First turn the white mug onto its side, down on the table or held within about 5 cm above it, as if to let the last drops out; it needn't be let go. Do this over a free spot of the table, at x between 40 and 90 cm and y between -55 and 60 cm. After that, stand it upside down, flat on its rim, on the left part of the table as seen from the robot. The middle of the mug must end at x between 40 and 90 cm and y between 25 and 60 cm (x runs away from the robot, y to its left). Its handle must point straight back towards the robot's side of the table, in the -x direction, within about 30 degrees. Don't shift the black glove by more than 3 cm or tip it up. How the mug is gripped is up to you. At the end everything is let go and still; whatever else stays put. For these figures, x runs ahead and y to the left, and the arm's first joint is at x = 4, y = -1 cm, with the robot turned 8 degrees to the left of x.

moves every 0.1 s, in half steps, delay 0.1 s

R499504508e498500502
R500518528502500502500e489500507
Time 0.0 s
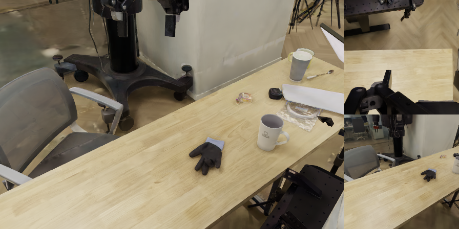C540 R494566372497592461422473443084e580498313

R500540561506502503500e475500517
R504566602509502505500e462500529
R515594637513500506500e448502543
R529620670515498506500e439506562
R550644693517496506500e436512580
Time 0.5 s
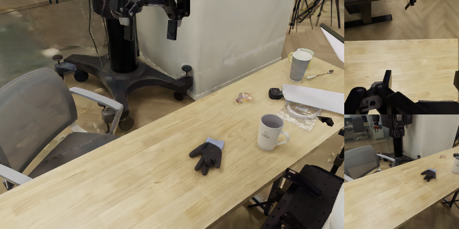C540 R495575386493594466421473444084e575498318

R574664708519494507500e442518601
R602680716519492507500e453526619
R578630650514492504500e470522589
R599638647515492506500e484530599
R624650654519490509500e505538610
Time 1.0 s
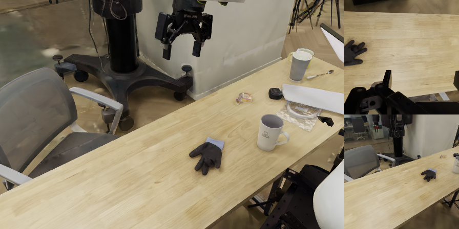C540 R510605422488596476423476442084e567502335

R665680666523488509500e529550627
R631640619515490508500e527542601
R645652607515488508500e546552607
R654660598521488511500e566562604
R683676596527486512500e594574608
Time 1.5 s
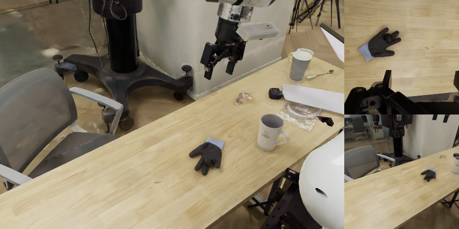C540 R538635446484598486426479436084e572510354

R640632566519490509500e578560579
R646636550519490511500e593568571
R646632542525490509500e607574561
R658636538531492510500e626584552
R668640525533494511500e642592540
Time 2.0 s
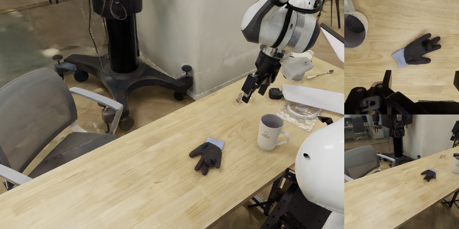C540 R570663457479598499429484431084e588522368

R658630512533496509500e644592524
R637610505531498506500e634588506
R609586503530498504500e616578494
R584562504526498504500e595564487
R560542504522498501500e571550486
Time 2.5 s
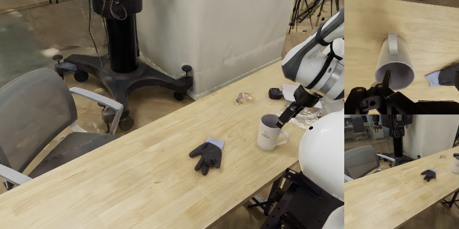C540 R601686457475595517429494430084e612537372

R537524507516498500500e546534488
R514510512512496500500e525520493
R502500512508496499500
R496496514506496499500
R498494512504496499500
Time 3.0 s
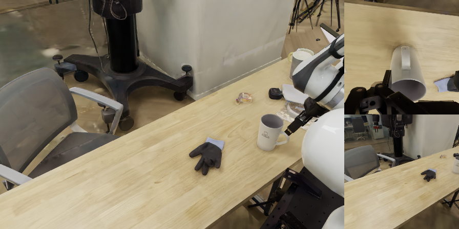C540 R607691456474594524429498430084e620543370

R501496510
R503496508
R503498506
R501498504
hold
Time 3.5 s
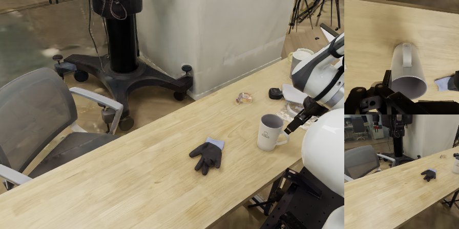C540 R607690457474594524430499429084e620543371

hold
hold
hold
R506526517500498500466
R512550532500496500466
R511560536500494500469
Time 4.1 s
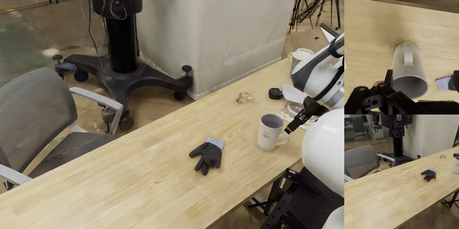C540 R607691459474593525430500428076e620544371

R504570531498496500479
R495572524498496500489
R494554515
R492550515
R494544513
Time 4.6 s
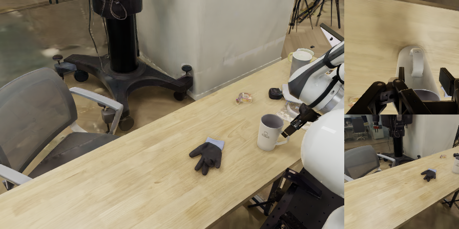C540 R607701463473593525431500427050e622554375

R496542514
R496538512
R499530510
R501526508
R501524508
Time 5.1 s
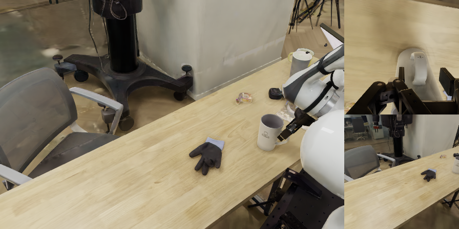C540 R605706464472593525431499427050e621559377

R501524506
R501526506
R501526506
R501522504
R503516505
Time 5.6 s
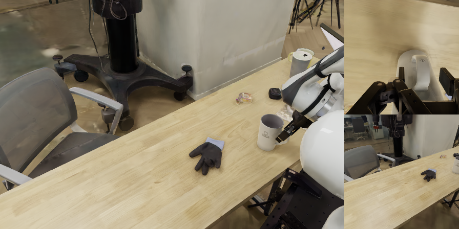C540 R604709465472593525431499427050e621562379

R504510503
R506508503
R504506501
R504506501
R502506498
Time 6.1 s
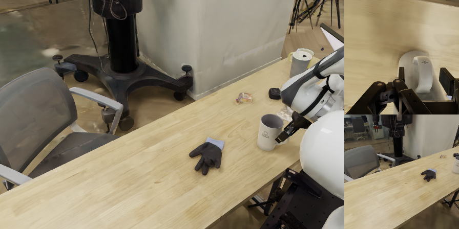C540 R604710466473593525432500427050e620563379

R502504500
hold
hold
hold
hold
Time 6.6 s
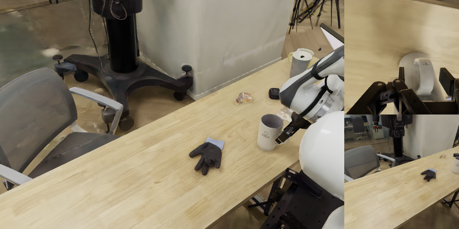C540 R605711466474593525433501426050e619563380

hold
hold
R498500500498502502460
R498500500500502502460
R498500500500500502460
R498500500500500502463
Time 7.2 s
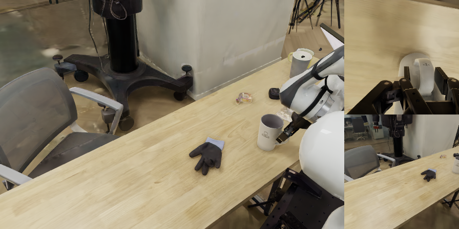C540 R605711466474593525432500427032e619563380

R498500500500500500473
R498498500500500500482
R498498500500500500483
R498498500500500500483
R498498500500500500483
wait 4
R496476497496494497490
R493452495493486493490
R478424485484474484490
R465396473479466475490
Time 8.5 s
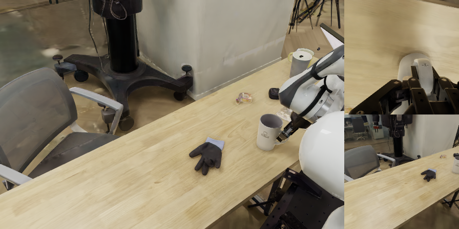C540 R604710466474594523434500425017e617562380

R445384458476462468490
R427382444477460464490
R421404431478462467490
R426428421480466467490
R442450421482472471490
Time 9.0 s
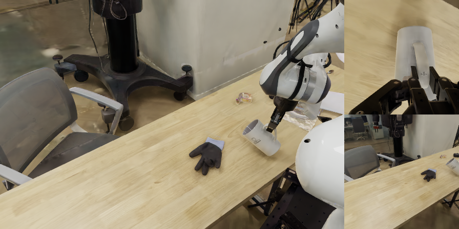C540 R589696463488599508455502411014e598546383

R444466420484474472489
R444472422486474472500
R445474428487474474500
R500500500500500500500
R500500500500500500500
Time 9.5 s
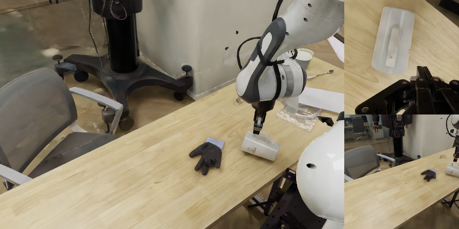C540 R575693453503600501472502404000e580538383

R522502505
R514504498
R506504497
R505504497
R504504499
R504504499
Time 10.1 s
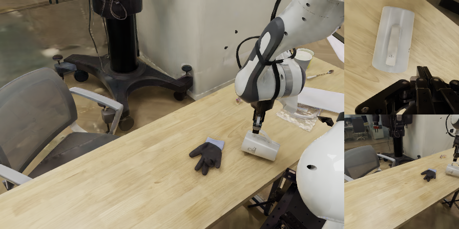C540 R576692454503600501470502405000e580537382

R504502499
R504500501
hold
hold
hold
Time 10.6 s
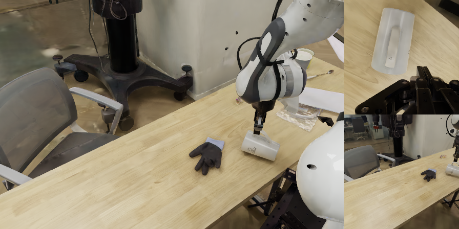C540 R577693454503600501471502404000e580538383

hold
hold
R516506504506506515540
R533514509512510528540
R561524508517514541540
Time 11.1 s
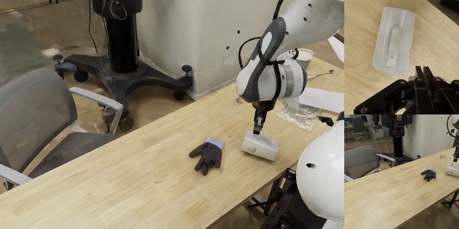C540 R577693454499600503470502405008e584538382

R580530505518516545540
R564524503513512534540
R548522505514510532540
R527518510512508528540
R514516516510506528536
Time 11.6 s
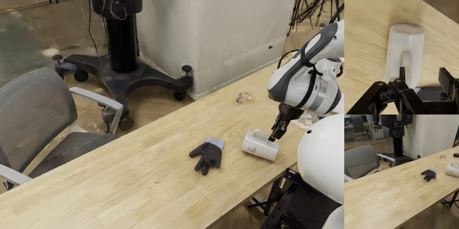C540 R591697455478597512461503408053e610545378

R516516516509506523527
R510514514506504517518
R505514511504504517509
R501514510504504517500
R499514510503502519500
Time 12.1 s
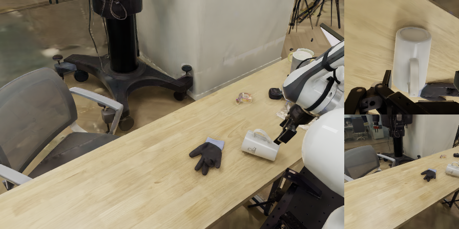C540 R596699456467592519457503410084e624552373

R503514506503502519500
R503514505503502519500
R503514505501502520500
R499510504500500516500
R494506503498498512500
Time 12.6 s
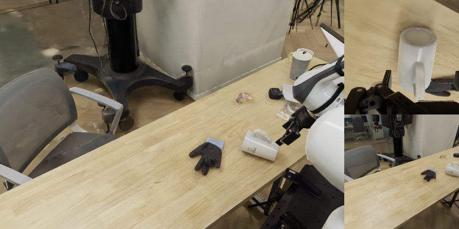C540 R599701457459588524453502412084e631558369

R490504503499498508500
R486502500497496506500
R484500498497496504500
R486500498495496503500
R490500497
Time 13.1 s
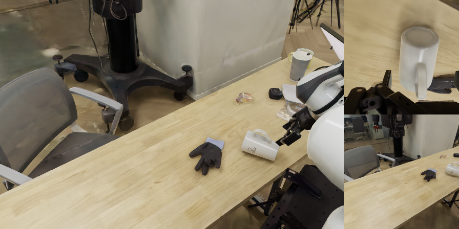C540 R598702458456587524453501412084e634561367

R496500497
hold
hold
hold
hold
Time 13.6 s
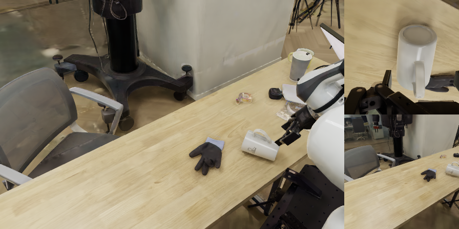C540 R597702458455586523454499411084e634562368

R495530505
R490558511500498498500
R490564511
R490572513
R492570513
R496564514
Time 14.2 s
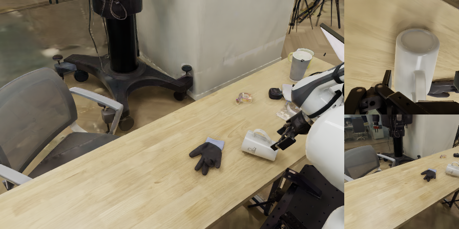C540 R595710458454586521455498411084e633567370

R500554514503500494500
R502546512505500495500
R503538510505500495500
R505534511505500495500
R505530509505500495500
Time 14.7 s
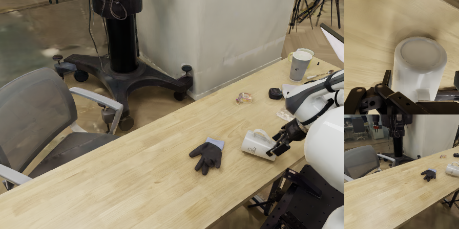C540 R593718459453586521455497411084e631575373

R505530509505500493500
R505524507505500493500
R505522507505500493500
R505524507503500492500
R507520507503500492500
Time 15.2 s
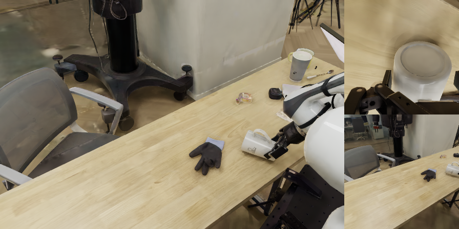C540 R592721459453586521455497411084e631578373

R509516505503500492500
R509510505505500495500
R510508503505500495500
R510508503505500495500
R510506503505500495500
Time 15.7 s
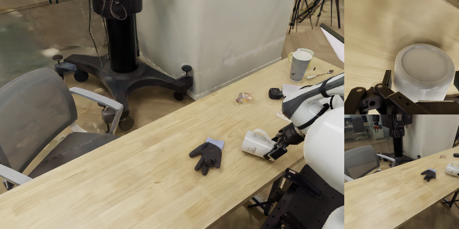C540 R592723460453586521455497411084e630579374

R508506501503500494500
R504504501
hold
hold
hold
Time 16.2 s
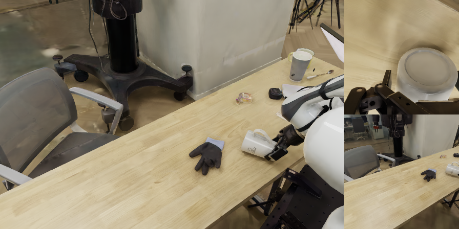C540 R593724460455587522456500410084e630580374

hold
hold
hold
hold
R502498498498502500460
R500498498498502500460
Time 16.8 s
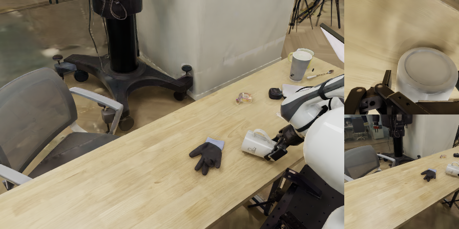C540 R593724460455587522456500410083e630580374

R500498500500502500460
R500498500500500500460
R500498500500500500460
R500498500500500500460
hold
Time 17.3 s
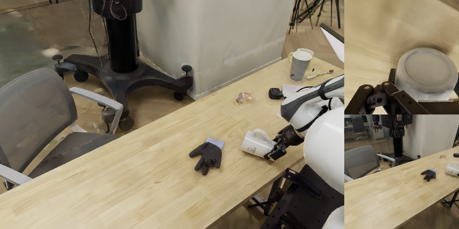C540 R593724460455587522455500411073e630580374

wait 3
R498484498
R498472498500498500490
R485450492500488500490
R474432486500480500490
R449424475500470502490
R428424466498462502490
R436438465497466504490
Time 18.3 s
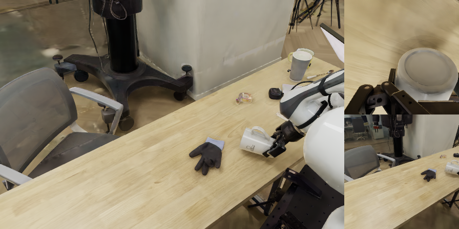C540 R589718459455587520462501407073e629575374

R431452460497464504490
R425462455497460504490
R421470455499458504490
R415474456500456502490
R411474455500456502490
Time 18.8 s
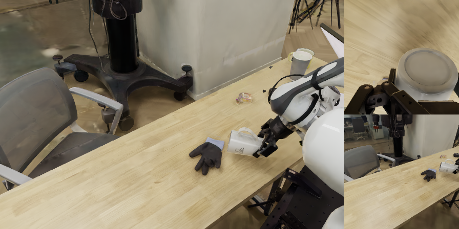C540 R576714453452587509481500402073e626569376

R409476455500454502490
R436476467499464504490
R438476467499464504490
R434476465501462504490
R423478459501458504490
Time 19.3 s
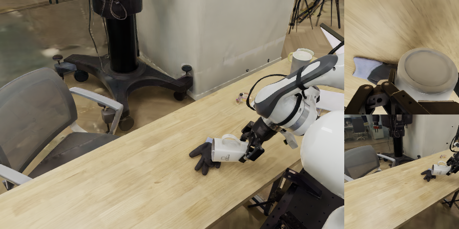C540 R561713446452587499501499400073e621568380

R438478467499466504490
R434478467499466504490
R430476466500462502490
R421476461500458502490
R440476469499466504490
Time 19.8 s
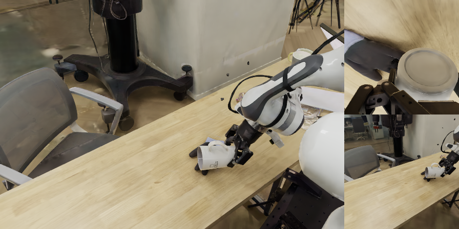C540 R548714440453587490519499402073e615568383

R436476469499466504490
R432476466499462504490
R423476461499458504490
R440476469499466504490
R435478471499464504490
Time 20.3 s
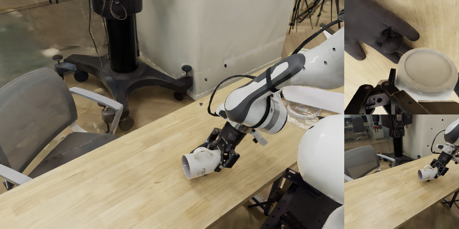C540 R535713434455587481537499407073e608567387

R432478468499462504490
R424480465499458504490
R440480478499466504490
R437480477499466504490
R431482476499462504490
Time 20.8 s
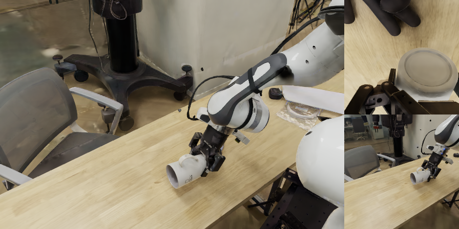C540 R522713427460588474553499415073e600567390

R421482471499458504490
R438484479499466506490
R432488479497466506490
R429492476497464506490
R417494472497460506490
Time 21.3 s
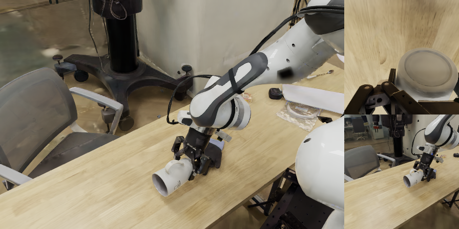C540 R510712421466588467568498426073e590567392

R430496480497468508490
R426504478497466508490
R426510478497462508490
R424514477495460507490
R426516478495462507490
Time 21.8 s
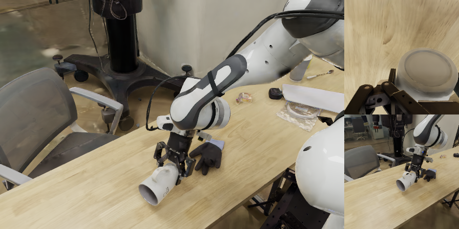C540 R498713415474589461581498441073e580569393

R434516483495466509490
R443514488495470509490
R455510492495474509490
R464506495493478509490
R470504496493480507490
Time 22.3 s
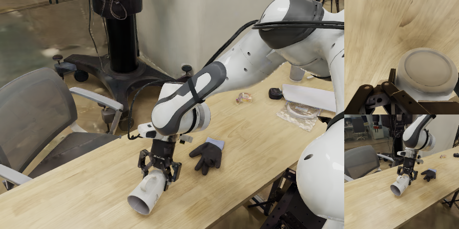C540 R489717411481589458589498455073e571575394

R472504498493482507490
R472504496493484507490
R473504494493484509490
R473504494493484509490
R476500495493486509490
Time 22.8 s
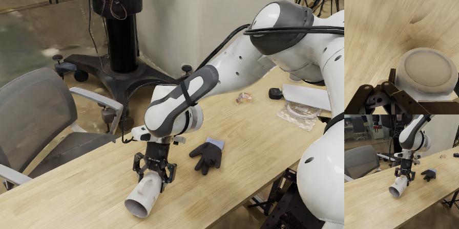C540 R486719410484589456592497461073e567577394

R480496497493488507490
R484494498493490507490
R488492498493492507490
R490490499493492507490
R490490499493492507490
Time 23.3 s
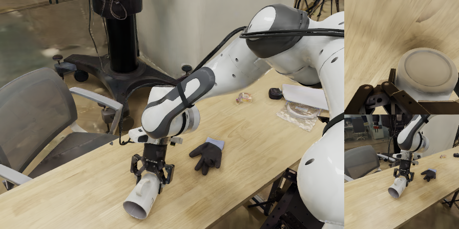C540 R484720410486588456593497464073e565579394

R490492499493494507490
R492494499495498507490
R494496497495500505490
R499498496
hold
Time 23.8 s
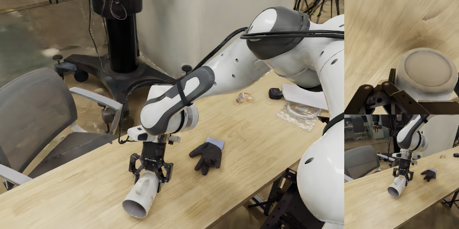C540 R483719410485587453594499467073e566580394

hold
hold
hold
hold
hold
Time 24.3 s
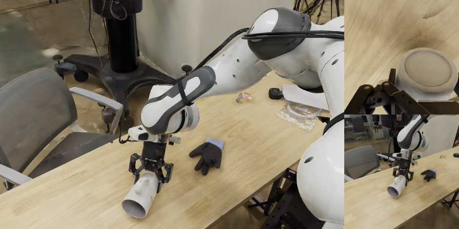C540 R483719410483586452594500467073e566580394

hold
R500486500508496497490
R496472497515492494490
R485454494528482490490
R473438492542476488490
R456432486551474485490
R446432480555472483490
R440442478555474485490
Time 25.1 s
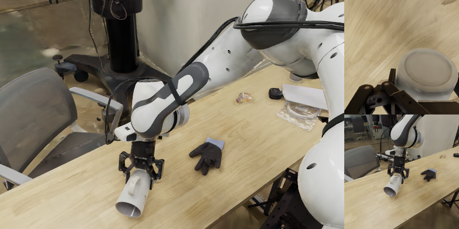C540 R476712408491593464598502479073e559572392

R436450479554476489490
R453462488545482492490
R451468489545484496490
R445468492545482498490
R454472496538486501490
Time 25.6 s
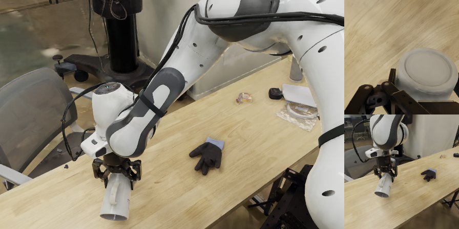C540 R462706402501599489600498496073e541559384

R443470490540484503490
R433468489544482506490
R443470490537484507490
R433470485539482507490
R425468486541480510490
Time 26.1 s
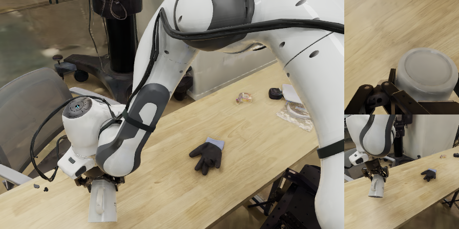C540 R451703398502599510600497508073e528555374

R436472493535484511490
R425472488537482513490
R417474487538480515490
R429476490532484515490
R422478483532482517490
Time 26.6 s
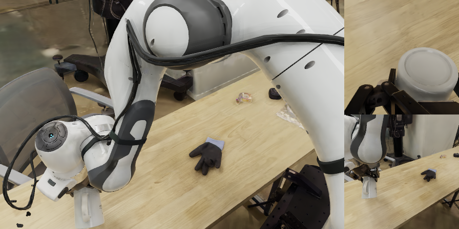C540 R439701394497595532598496520073e517553362

R414480480536478517490
R429484486530482516490
R422488481530480516490
R414494480534478519490
R427500488528482516490
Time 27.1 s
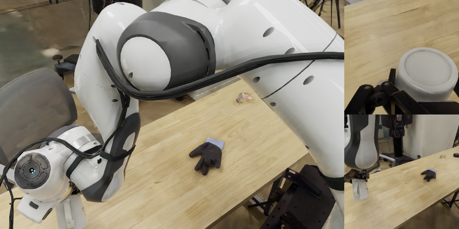C540 R426697390486586549595497532073e509554351

R422504483530480518490
R414506480534478519490
R428506484528480518490
R422510481530478520490
R422512481531476522490
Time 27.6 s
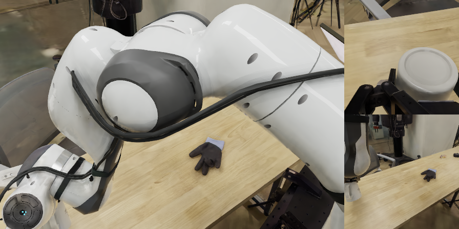C540 R413697386473574562590497543073e502559341

R437512487526480520490
R441520486525478522490
R447524489525476524490
R455524492523478521490
R463528493521480521490
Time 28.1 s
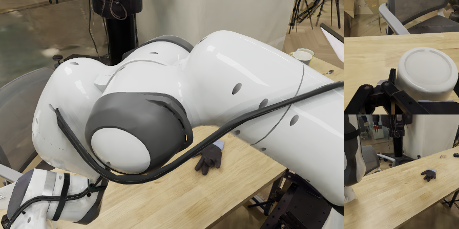C540 R404698383458558569584497554073e498566334

R469528492518482519490
R471526492514482518490
R476526495510486514490
R482526496507488511490
R486526498503492508490
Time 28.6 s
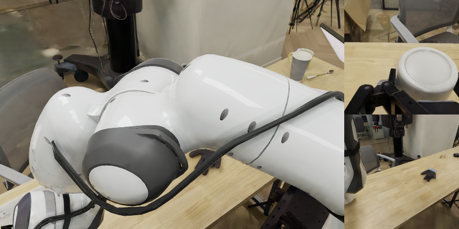C540 R400702382448547572580498560073e496573330

R488524498501492506490
R490524499499492506490
R490518497499492506490
R492516497499494506490
R492512497499494504490
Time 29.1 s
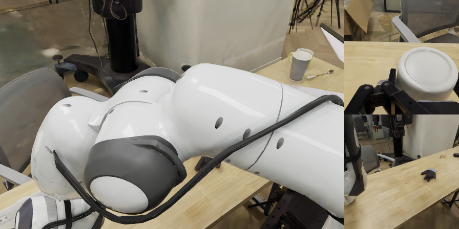C540 R399704382447545572579498561073e496577330

R492510497499494504490
R495510495499494504490
R495510495497494504490
R497510495497494504490
R498508498
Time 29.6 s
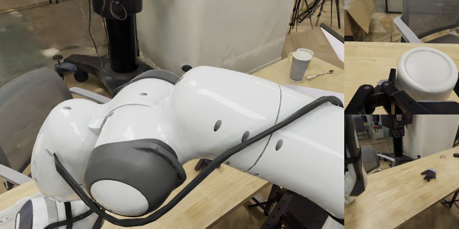C540 R398705382445544571579498562073e496578329

R498506498
R498504498
hold
hold
hold
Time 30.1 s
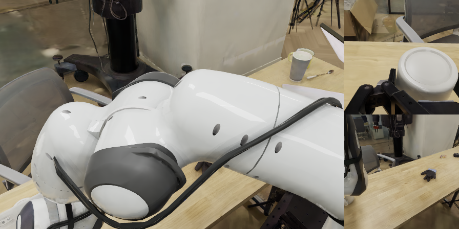C540 R398705381444544570578500563073e496578329

hold
hold
hold
R504500499500502500514
R504500499500502500512
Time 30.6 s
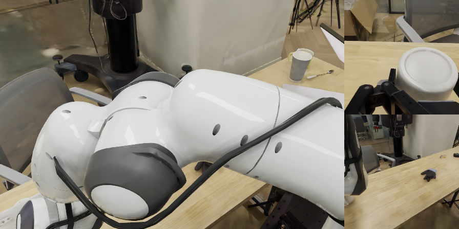C540 R398705381443544570578500563073e496578329

R506500497500502500512
R507500495500502500505
R518494488
R529488482
R543480470
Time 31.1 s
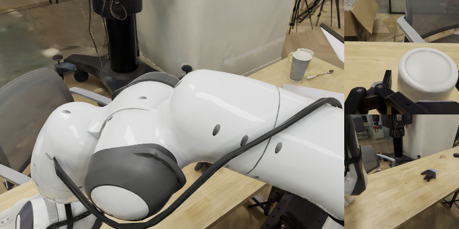C540 R398705381443544570578500563084e496578328

R552468461
R563446450
R571428441
R571398439
R569374441
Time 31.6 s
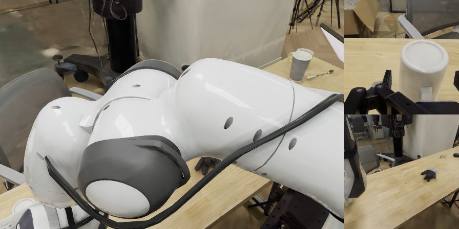C540 R403701373443545569577501563084e496569325

R559360454
R553356465
R549394481503504496500
R545434492503504494500
R543470496505504493500
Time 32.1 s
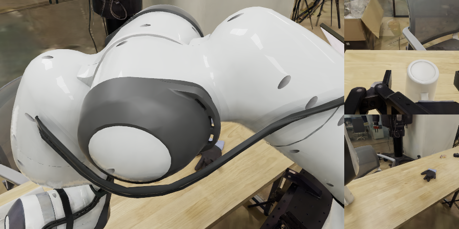C540 R406680366441544568577503564084e500550321

R537490497505504493500
R531496498505504493500
R524494499505504495500
R518490500505504495500
R510490501
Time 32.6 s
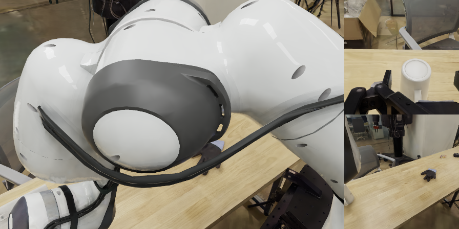C540 R410679365443545569578501563084e502546321

R506492503
R501496504
R501500504
hold
hold
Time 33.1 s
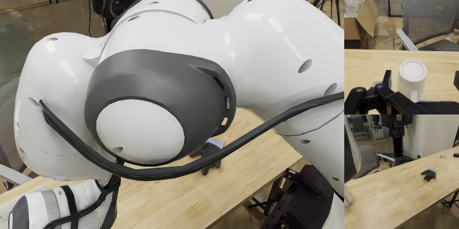C540 R411677366444545570578499562084e503545321

R498502498
R496502497
R496502497
hold
hold
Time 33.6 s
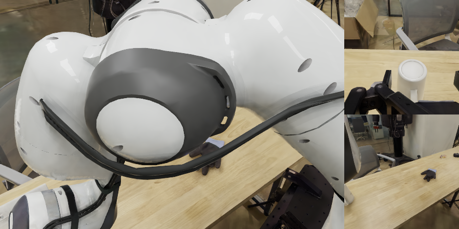C540 R411677365445545570578499562084e503545321

hold
hold
hold
hold
hold
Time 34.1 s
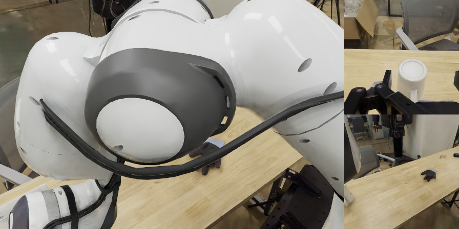C540 R411677365445545570578499562084e503545321

hold
hold
hold
hold
hold
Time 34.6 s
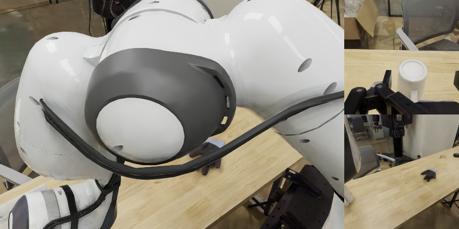C540 R411677365444545570578499562084e503545321

done
